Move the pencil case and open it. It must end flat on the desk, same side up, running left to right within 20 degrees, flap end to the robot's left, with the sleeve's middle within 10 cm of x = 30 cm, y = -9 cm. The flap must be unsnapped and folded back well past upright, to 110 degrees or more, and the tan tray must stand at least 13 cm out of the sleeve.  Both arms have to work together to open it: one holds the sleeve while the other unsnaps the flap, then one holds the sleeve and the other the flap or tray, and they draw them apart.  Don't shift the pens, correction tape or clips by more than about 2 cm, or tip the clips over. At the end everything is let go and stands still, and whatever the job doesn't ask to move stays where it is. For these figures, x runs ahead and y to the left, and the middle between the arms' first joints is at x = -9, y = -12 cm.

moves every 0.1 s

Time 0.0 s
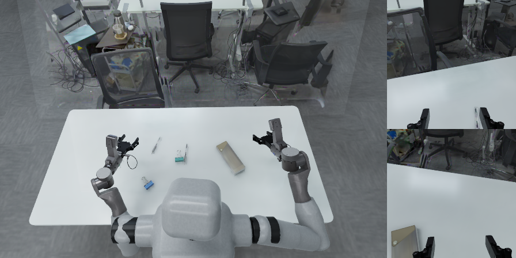C558 R585747394480557580597500524070e617742272 L414750395526527593596500473071e424775269

R497503500499497498500 L501502499499503502500
R493506500498493496500 L502503498498506504500
R490511501497489493500e521459500 L502507496496510507500
R487515501496486491500e524448503 L502509495495512508500
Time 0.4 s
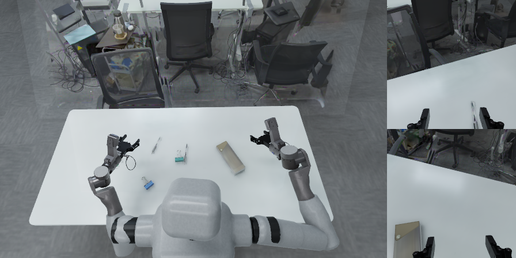C558 R580749394474560576593495536070e621733272 L416751394534532588593505463070e416773269

R486519499495485489500 L501510495494513509500
R486519500495485488500 L502510495494513510500
R485516501495484489500 L503510496495514510500
R487514502496485489500 L504511495495514509500
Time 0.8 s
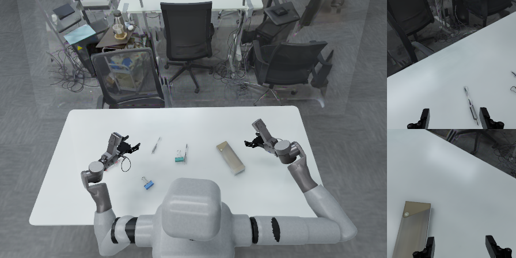C558 R574757394468570564581486557070e626717278 L418755392545543578582514445070e402766270

R485509505498485490500 L503511495494514509500
R479508505498484492500 L503509496494514510500e460470502
R480508504497485492500 L503508496495514510500e459466502
R481510504497485491500 L502512495494514510500
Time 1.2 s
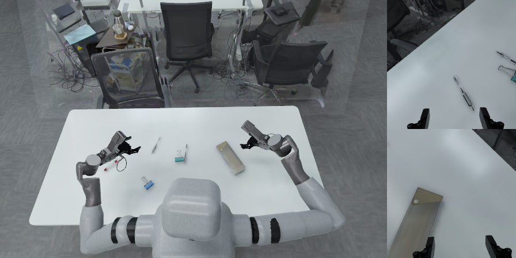C558 R568762394465577554566480572070e624723287 L419757390552553567569519431070e389757271

R480510504497485491500 L503513494494514510500
R480511504496484491500 L503509496495513510500e470464508
R481511504497484491500 L503509496495513510500e470459509
R481511504497485491500 L501511494494514511500
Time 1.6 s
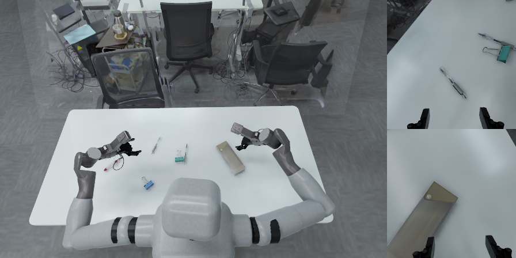C558 R560768395466585541545476586070e620725298 L421761388556565552552522417070e378744275

R481512503496485491500 L502510494494514510500
R481512503496484491500 L502508496495514509500e482462517
R483512503497484491500 L502508496495514509500e485462518
R483512503497484491500e488488526 L499510496494513511500
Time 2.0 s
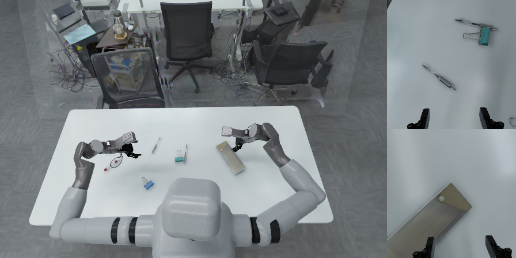C558 R552774396470592527518478596070e614725310 L422766385555577533528520406070e372729282

R484513503496485491500e487484527 L502508496495513510500
R486512503496485490500 L504505497496514509500
R487511503497484490500 L505506497495514508500e496473523
R486512502496484491500 L502506497495513509500
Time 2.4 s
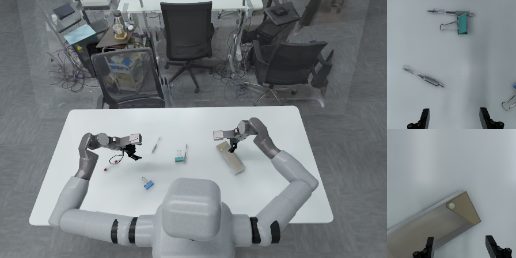C558 R547780396478596515493483598070e608721320 L424770382550585516506515401070e371723292

R488513502496485491500e481484524 L499506497496513511500
R488513502496485490500e481480524 L500506497496514510500
R495506503499491493500 L499502499497508506500
R495505503499492494500 L499502500497507506500
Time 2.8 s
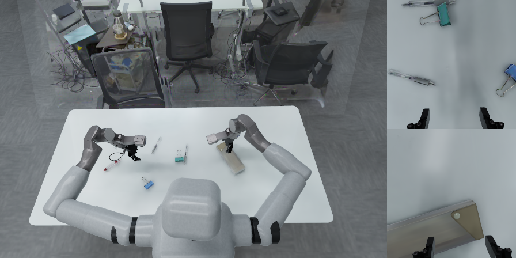C558 R543784396487599508475489596070e602716328 L425772381542591505490510401070e371712299

R496507502498490494500 L501504498497509507500
R494508500497490494500e485484514 L501503498497509507500
R497506501498492495500e487483512 L500502499498507505500
R499504503499493495500 L500502499498507505500
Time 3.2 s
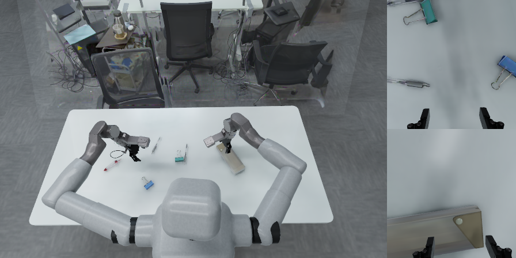C558 R541787396492600503463494593070e597712332 L425774380535594498479506402070e373705304

R498504502499493495500 L500503498498506504500
R498504501499495496500 L500502499498505504500
R498505500498495496500e489485508 L500502499498505504500
R499505500498494496500e487481509 L501502499498505504500
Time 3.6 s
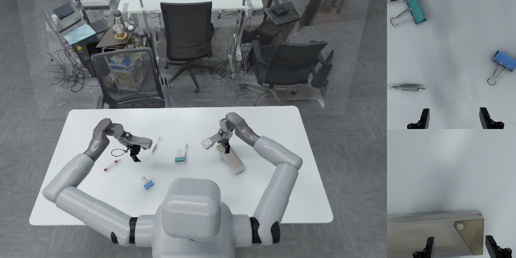C558 R539790396498600500454499589070e593709335 L426775379529595492470501405070e375700308

R501501503500496497500 L500501500499503502500
R501499503
hold
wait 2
R499502501500500500491
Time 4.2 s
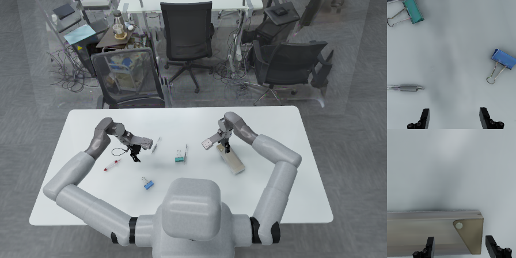C558 R540790397500600500452500588069e591706337 L426775379528596491468500405070e376699310

R497504501500500500491
R497505501500500500494
R497505501e492487504
R497505501e490484505
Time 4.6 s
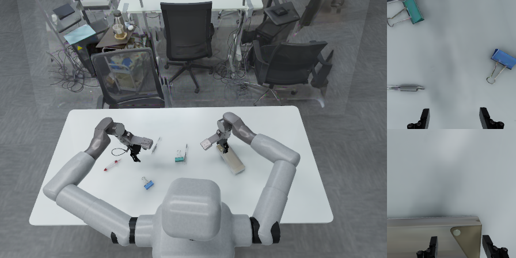C558 R538792397499600500452500588062e589705338 L426775379528596491468500405070e376698310

R500502503500499498500
R498503503
R497504502
R497505501e493491503
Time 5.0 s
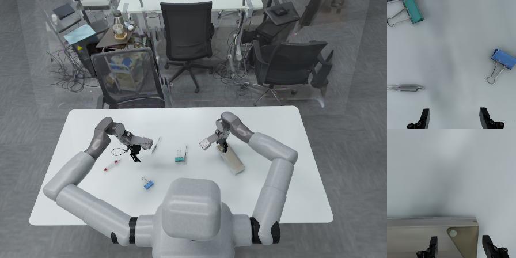C558 R537793398500600500451500587062e587702339 L426775379528596491468500405070e376698310

R497505501500499500500e492488503
R500504503
R499504502
R499505501
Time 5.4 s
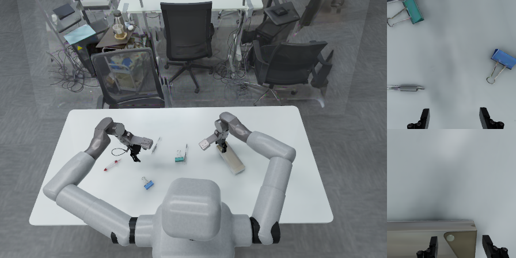C558 R536794399500600500450500587062e584700340 L426775379528596491468500405070e376698310

R499506500500499500500e494494502
R500505500e494492502
R502502501
R501502501
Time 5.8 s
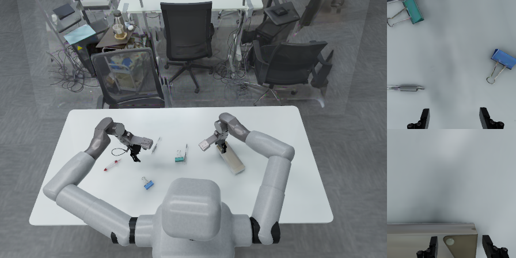C558 R536796399500600500450500586062e582698341 L426775379528596491468500405070e376698310

R500503500
R500504499
R500504499e495494501
R500504499e494493502
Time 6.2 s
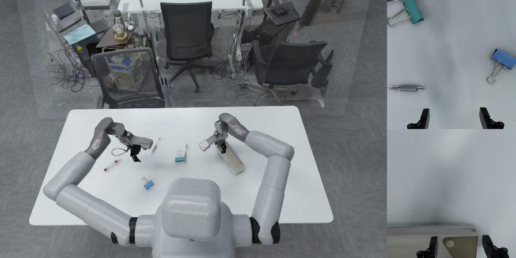C558 R536797399500600500450500587062e582698341 L426775379528596491468500405070e376698310

R500500500
hold
hold
hold
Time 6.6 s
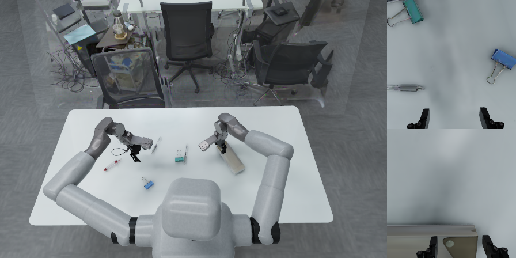C558 R536797399500600500450500586062e581697341 L426775379528596491468500405070e376698310

R500501500500500500475
R500500500500500500475
R500501500500500500483
R500501500500500500487
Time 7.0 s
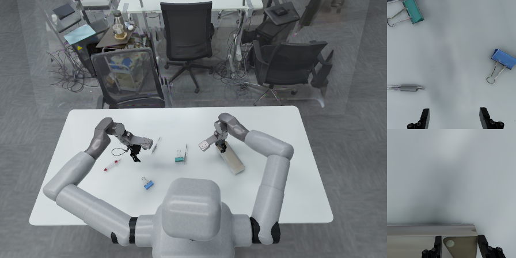C558 R536797399500600500450500586050e581696341 L426775379528596491468500405070e376698310

R500501500500500500487
R500501500500500500487
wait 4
R494499497500496500490
R487497493500493501490
R478497485500487500490
R472498481500483500490
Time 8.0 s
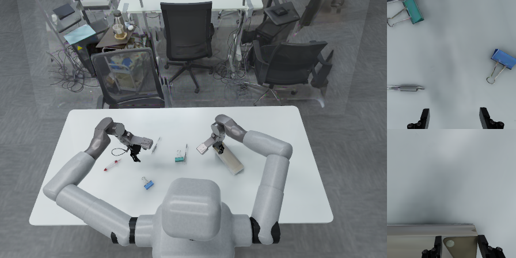C558 R530797395500600500439500579050e580695341 L426775379528596491468500405070e376698310

R470498476500481500490
R473498474500481500490
R484498484500489500490e492489501
R485499483500490500490e493489500
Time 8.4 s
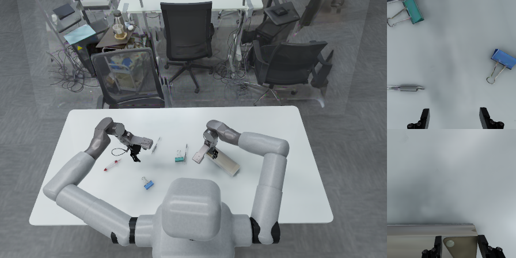C558 R520796388499600500424499565050e576693342 L426775379528596491468500405070e376698310

R482498477501486499490
R485499479500488499490
R486499478500489500490
R484498475500487500490
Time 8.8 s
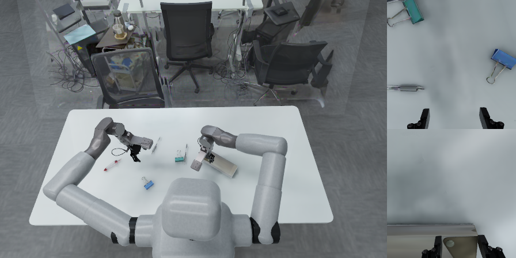C558 R514796379500600501414499551050e574690342 L426775379528596491468500405070e376698310

R486499478499489500490
R486498479500489500490
R484498474501488500490
R486498477500490500490
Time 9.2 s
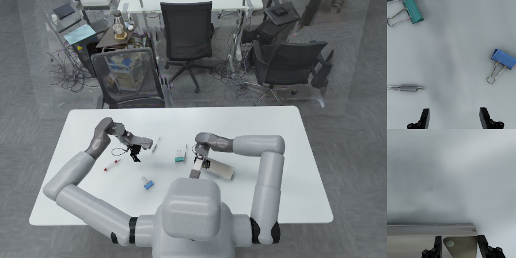C558 R508796369499600500407499537050e572689343 L426775379528596491468500405070e376698310

R486499478500491500490
R483499475500489500490
R485498478500491500490
R483498480500493500490
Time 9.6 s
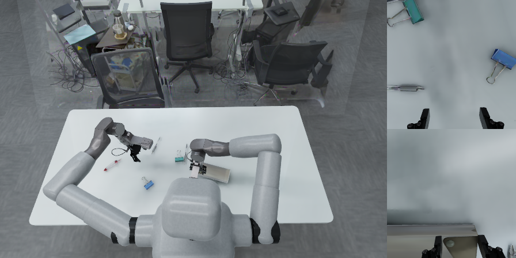C558 R502796361499600500403499526050e569688343 L426775379528596491468500405070e376698310

R479498477501492500490
R483499481501493500490
R480499485500495499490
R475499487500497499490
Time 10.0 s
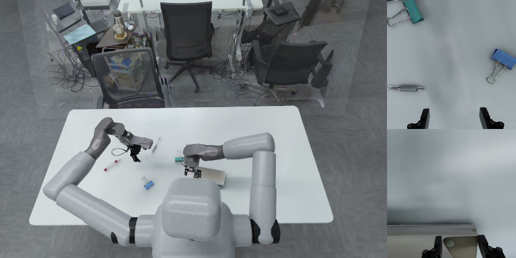C558 R494796354500600500402500518050e563688344 L426775379528596491468500405070e376698310

R477499488
R481499495e488510502
R481499501500501500490e488511502
R480499501
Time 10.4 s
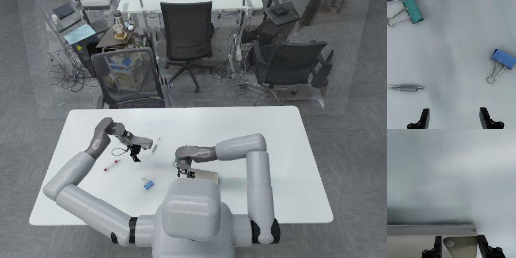C558 R485796352499600500401499517050e557691345 L426775379528596491468500405070e376698310

R485499501500502500490
R489499500
R491500501
R493500502500502499490
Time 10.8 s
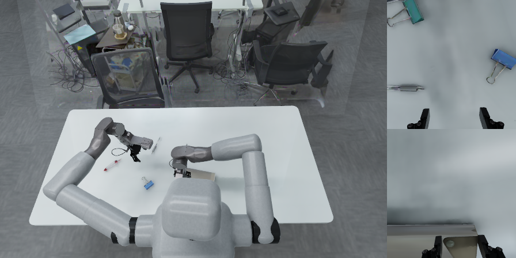C558 R481796353499600500402499519050e553693345 L426775379528596491468500405070e376698310

R494500503
R494500503e497508501
R494500503500502500490e498508501
R494500502
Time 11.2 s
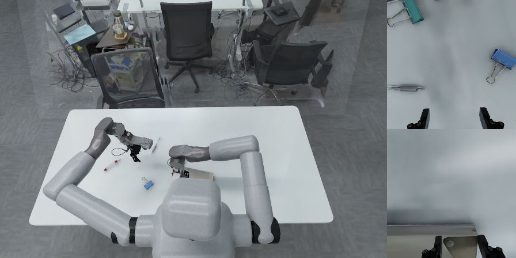C558 R478797354500600500402500521050e551695345 L426775379528596491468500405070e376698310

R497500501500501500514
R498499500500500500514
R499499500500500500512
hold
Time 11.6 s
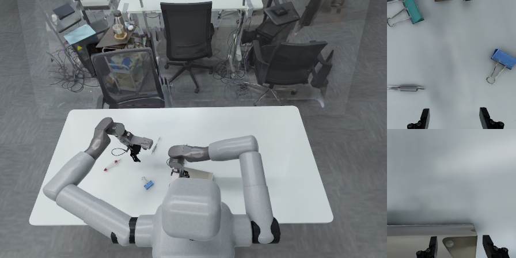C558 R478797354500600500402500521063e550695345 L426775379528596491468500405070e376698310

hold
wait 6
R501497500499504501500 L503501499500502500500
R502494500497507502500 L505502497501504501500
R507490500495512504500 L510503495502508501500
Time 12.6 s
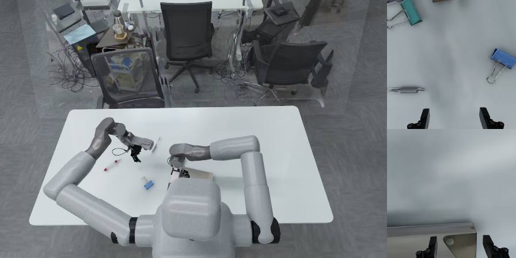C558 R478795354497600497404498529063e553695346 L427776378527596490464501407070e376698310

R511488500494516506500 L514504493502511501500e504490505
R517489500494517506500 L518505491502513501500e505487507
R521491500493517506500 L520505490503515503500
R525494500493517506468 L524507488503518503500
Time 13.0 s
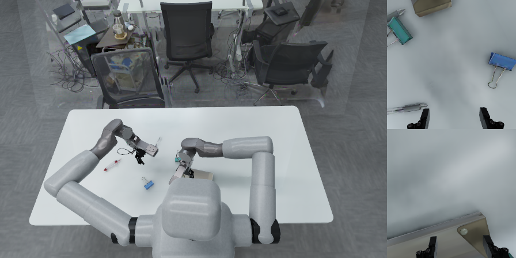C558 R485791354487599490414494551058e567696345 L434778375522597490447503415070e378695312

R528496500493517506468 L527507486503519502500
R530499499493517506479 L527508486503519502500
R531500500493518506495 L527509485503519502500e511488512
R531502499493518506500 L528508484503520502500e513485514
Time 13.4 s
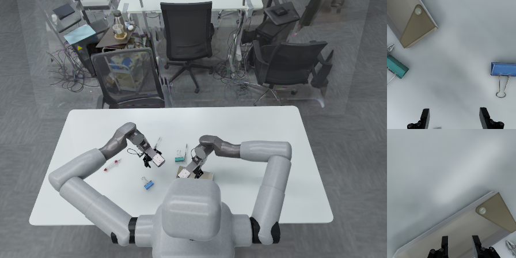C558 R497790354476596485430493571032e584698340 L445781370517598489426505433070e382693317

R529503499493517506500 L526506485503520503500
R527506498493517506500 L526507486503519502500
R525508499493517505500 L527508486503519502500
R520510498493517505500 L527508485503519502500e517489516
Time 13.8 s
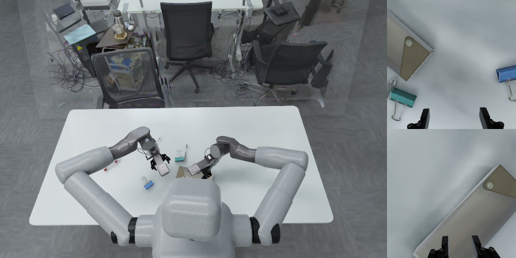C558 R506792354464592484450495586032e598702332 L455783365511599491411506455070e387689322

R516511498493518506500 L527507486503520502500e519487517
R510510497494514505500 L523507488504520503500
R505508498495510503500 L524508488504519502500
R500506499498505502500 L525508487503519502500
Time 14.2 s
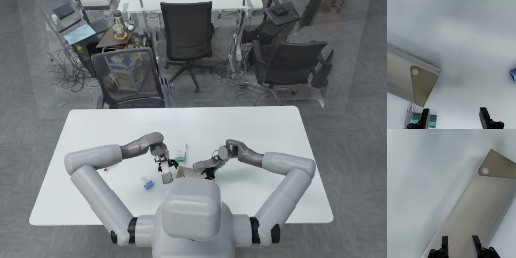C558 R510795353456588484466499594032e604706327 L464786361506600494402504481070e394686328

R500506500 L524507488502519502500
R501504500 L516505492501512501500
R501504500 L513505494501510501500e514493508
R501504500 L513505494502511501500e515493508
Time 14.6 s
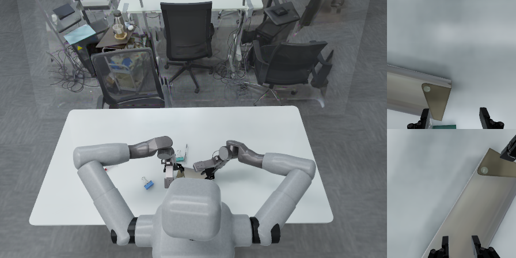C558 R509796353455588485467499594031e605707327 L471788358503600496400503499070e400685333

R501505500 L511504495502511502500
R501505499 L508503496501507501500
R501505499 L507503497501506500500
R501505499 L507503497501507500500
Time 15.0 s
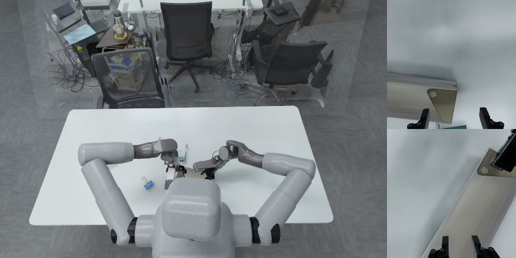C558 R509796354455588485467499594031e605707327 L474789357501600498401501510070e404684335

R501505499 L508503495501507501500
R501505499 L508503496501506501500
R501505499 L508503496501507500500
R501505499 L507503497501507500500
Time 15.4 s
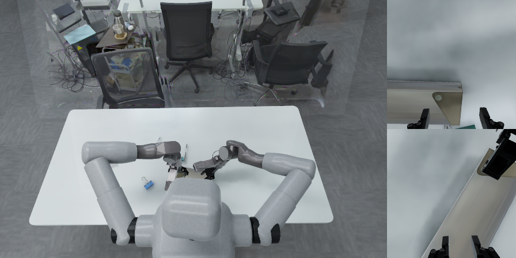C558 R509796354455588485467499594031e605707327 L476790356500600501402500519070e407684336

R501505499 L505502497500504500500
R501505499 L503501497
R501505499 L502500498
R501505499 L502500498
R501505499 L501500499
R501505499 L501501499
R501505499
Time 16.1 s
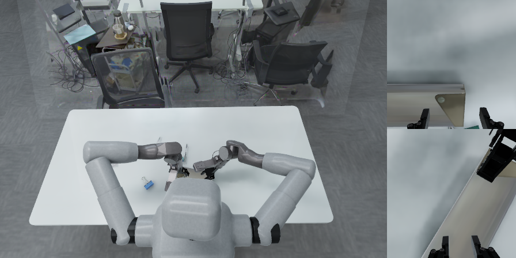C558 R509796354455588485467499594031e605707327 L477791356500600500402500521070e408684337

R501505499
R501505499
R501505499
R501505499 L501502499500501500491
R501505499 L501505498500501500491
R501505499 L501505497500501500494
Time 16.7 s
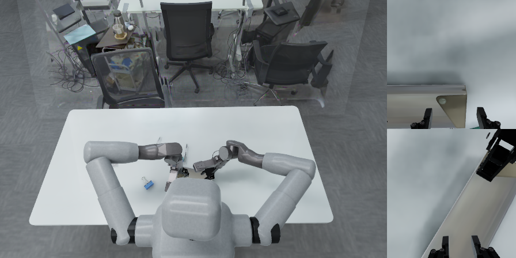C558 R509796354455588485467499594031e605707327 L477791355500600501403500522063e408685337

R501505499 L501506497
R501505499 L501507497499501500500
R501505499 L500506497
R501505499 L499506498500501501500
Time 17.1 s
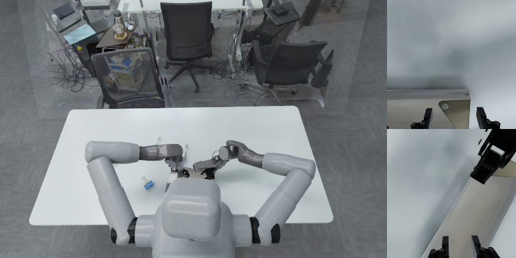C558 R509796354455588485467499594031e605707327 L478793354500600500403500524062e408686338

R501505499 L500507499
R501505499 L500506498500501500500
R501505499 L499506498
R501505499 L498506499500501500500
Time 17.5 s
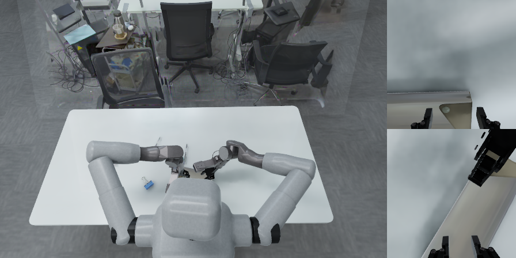C558 R509796354455588485467499594030e605707327 L478795354500600501403500525062e409687338

R501505499 L498506498
R501505499 L498504499
R501505499 L499504499
R501505499 L499504500
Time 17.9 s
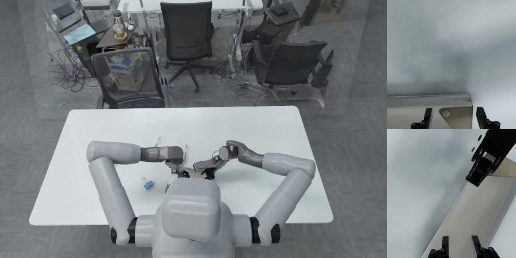C558 R509796354455588485467499594030e605707327 L478797354501600501403500526062e409688339

R501505499 L499504500
R501505499 L498504500
R501505499 L498504500
R501505499 L498505500
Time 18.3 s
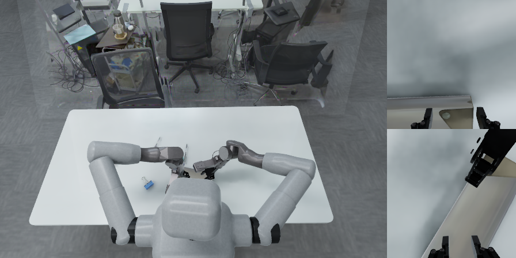C558 R509796354455588485467499594030e605707327 L478797354501600501403500526062e409688339

R501505499 L500500500
R501505499
R501505499 L499499500
R501505499
R501505499 L499500500500500500475
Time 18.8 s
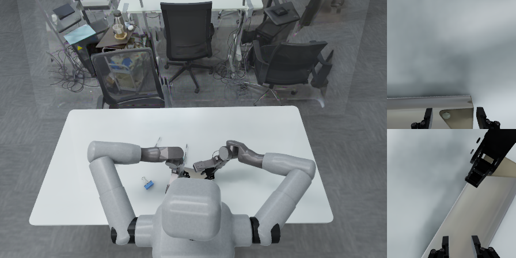C558 R509796354455588485467499594030e605707327 L479797354501600500403500526059e409688339

R501505499 L500500500500500500475
R501505499 L499500501500500500482
R501505499 L500500500500500500485
R501505499 L500500500500500500487
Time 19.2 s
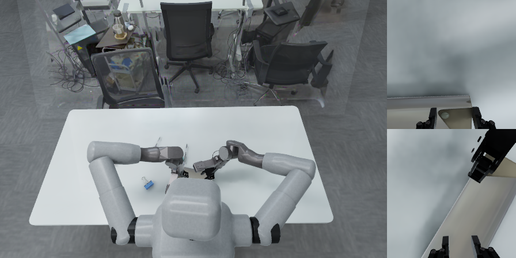C558 R509796354455588485467499594030e605707327 L478797354500600500403500526050e408688338

R501505499 L501500500500500500487
R501505499 L501500500500500500487
R501505499
R501505499
R501505499
R501505499
R501505499
R501505499
R501505499
R501505499
R501505499 L501499500499501497490
R501505499 L501498500499501494490
R502505499 L500497500498500490490
R502505499 L500497499496500487490
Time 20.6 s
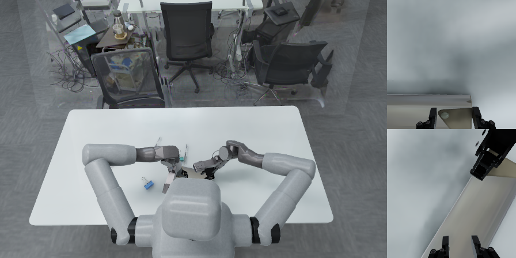C558 R509796354454588485467499594030e605707327 L478797354510599498404510526050e403690336

R502505499 L499496499495500484490
R502505499 L497496499495500483490
R502505499 L491496500495499482490
R502505499 L485496502495499482490
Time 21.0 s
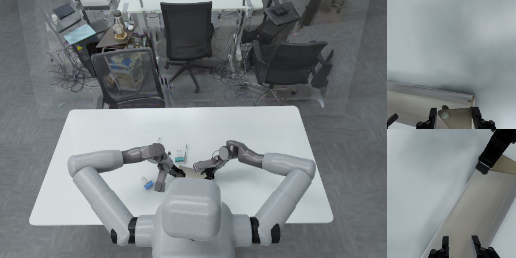C558 R509796354454588485467499594030e605707327 L476795355534594492410535525050e390695327

R502505499 L474497505495499482490
R502505499 L467497506495500482490
R502505499 L463498507494499483490
R502505499 L464498507494499484490e484521477
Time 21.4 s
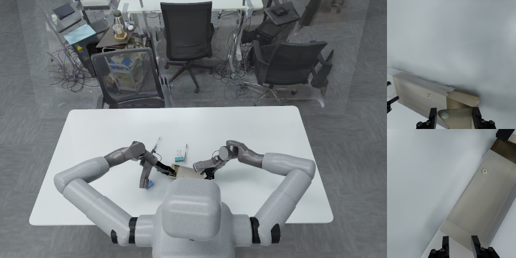C558 R509796354454588485466499594030e605707327 L464793358557581485422559523050e380702316

R503505499 L472499506496499489490
R503505499 L472500507496499490490
R503505499 L468499509497499488490
R503505499 L470500508497498490490
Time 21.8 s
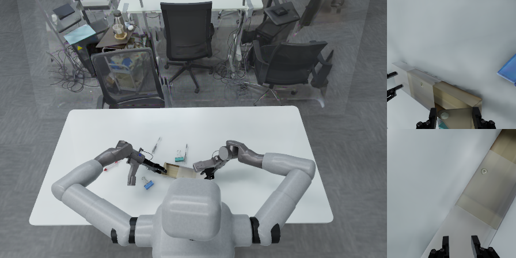C558 R509796354454588485466499594030e605707327 L452793360569570481433572520050e378707313

R503505499 L471500508497498490490
R503505499 L468499510497499489490e507502511
R503505499 L471501509497499491490e508500513
R503505499 L476501508498499495490
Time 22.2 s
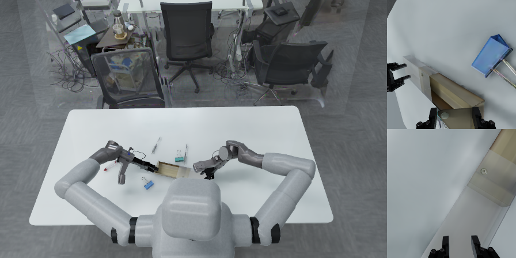C558 R509796354454588485467499594030e605707327 L442792363578558478444581516050e379709315

R503505499 L487501506499499498521
R503505499 L495501503500499500521
R503505499 L499501500500500500516
R503505499
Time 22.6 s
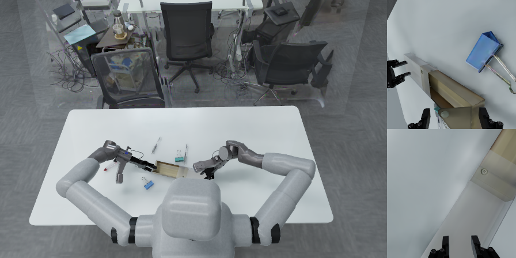C558 R509796354454588485467499594030e604707327 L440792364579557479445582516069e380709316

R503505499
R503505499
R503505499
R503505499 L502503500503498508500
R503505499 L504505499506497515500
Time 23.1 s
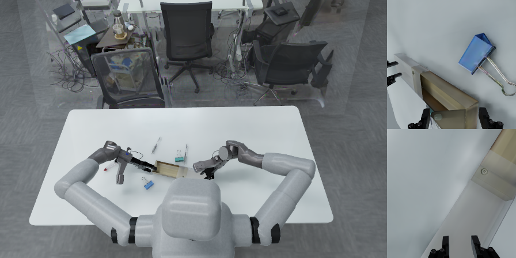C558 R509796354454588485467499594030e604707327 L439795364574565482437576516069e378708314

R503505499 L508498499508498516500
R503505499 L507497499508498516500
R503505499 L505496499509498516500
R503505499 L503496499509499516500
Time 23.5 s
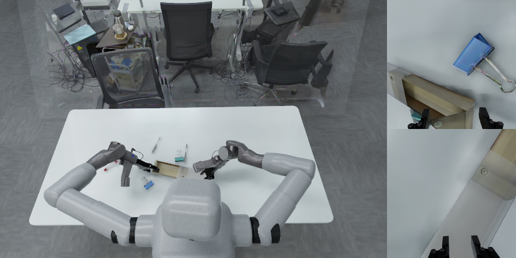C558 R509796354454588485467499594030e604707327 L440796364556583493420556520069e374704306

R503505499 L501495501509499516500e496486489
R503505499 L498494502509499516500e497486492
R503505499 L492493501509500517500
R503505499 L489491502509500517500
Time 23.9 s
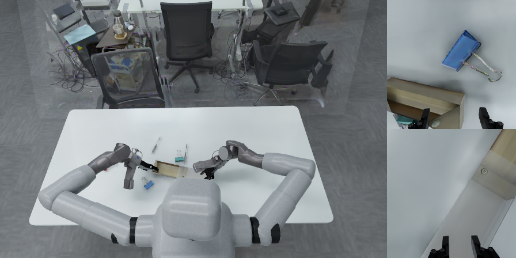C558 R509796354454588485467499594030e604707327 L437795365534594506408531524069e372700302

R503505499 L485489504509499515500
R503505499 L480488505508500513500
R503505499 L476491506506500507500
R503505499 L473494507504500501500
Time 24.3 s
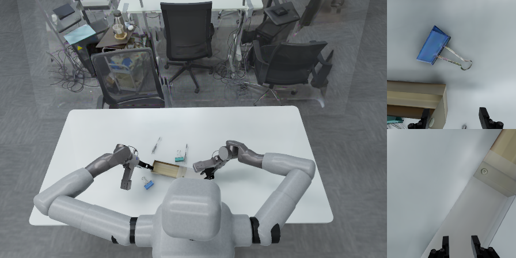C558 R509796354454588485467499594030e604707327 L428792367520597515405515527069e371699298

R503505499 L470499508501499497500
R503505499 L469501510500498496500
R503505499 L480502507500498497500
R503505499 L484503504499499495500
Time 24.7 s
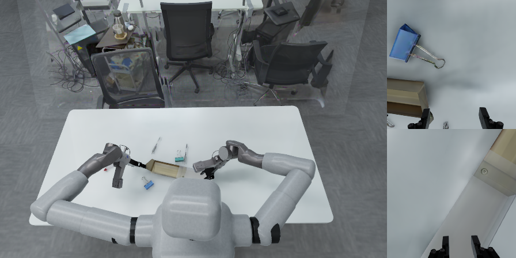C558 R509796354454588485467499594030e604707327 L419792370525596515406520526069e369701294

R503505499 L485504504498500492500
R503505499 L481505505498499493500
R503505499 L485502504498499493500
R503505499 L488500503498499493500
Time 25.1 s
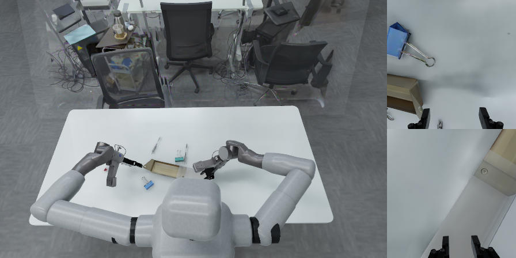C558 R509796354454588485467499594030e604707327 L414793371535593512408531526069e369701294

R503505499 L489500503498499494500
R503505499 L493500501499500496500
R503505499 L494495501499500495500
R503505499 L495490501498500494500
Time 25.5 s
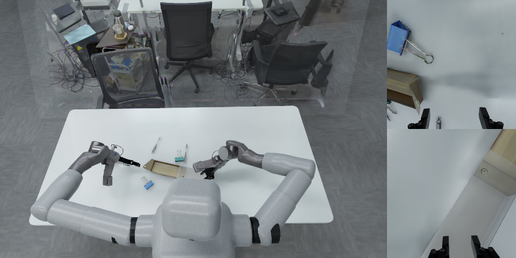C558 R509796354454588485467499594030e604707327 L411792372542590511411538525069e370701294

R503505499 L495493502499499497500
R503505499 L498496503
R503505499 L500498501
R503505499
R503505499
R503505499
R503505499
R503505499
R503505499
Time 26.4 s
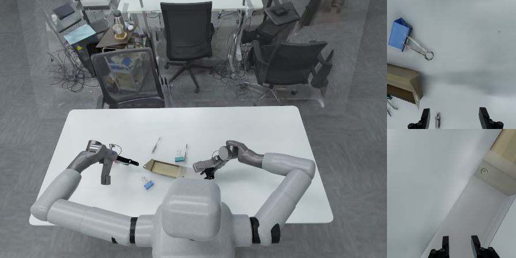C558 R509796354454588485467499594030e605707327 L410791372544589510412540524069e370701294

R504496498499500498539 L500495500
R505488498499500498539 L499490500
R509473498500500500528 L498481502
R514463497501500501509 L498475502
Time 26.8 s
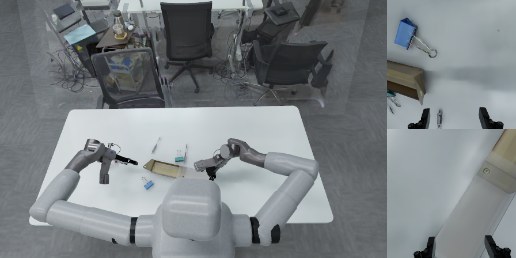C558 R511792352456588483466501594068e606705325 L409787372544590509412541524069e369701293

R515464499 L498476503
R512470499 L498479503
R506483500 L499488502
R502494500 L500495502
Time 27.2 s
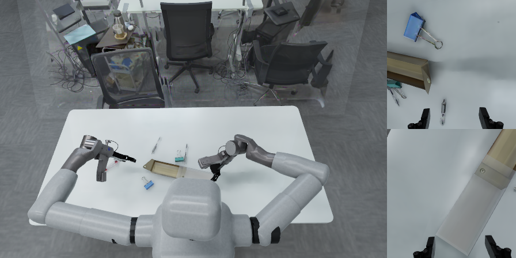C558 R516780352455588485467499594069e611700320 L409779373544589510412541524069e369700292

hold
hold
hold
hold
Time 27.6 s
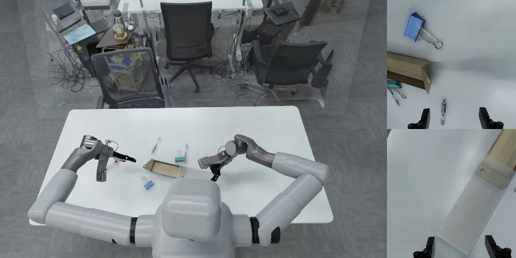C558 R516780352455588485467499594069e611700320 L409779372544589510412541524069e369700292

hold
hold
hold
hold
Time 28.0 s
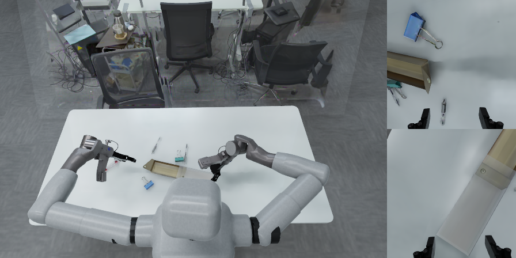C558 R516780352455588485467499594069e611700320 L409779373544589510412541524069e369700292

hold
hold
hold
hold
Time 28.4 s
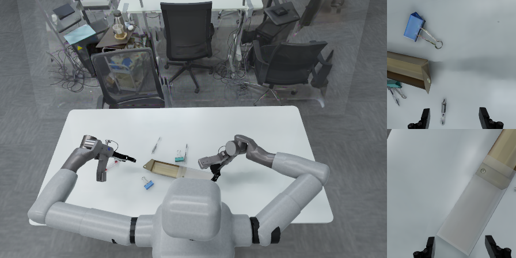C558 R516780352455588485467499594069e611700320 L409779373544589510412541524069e369700292

done
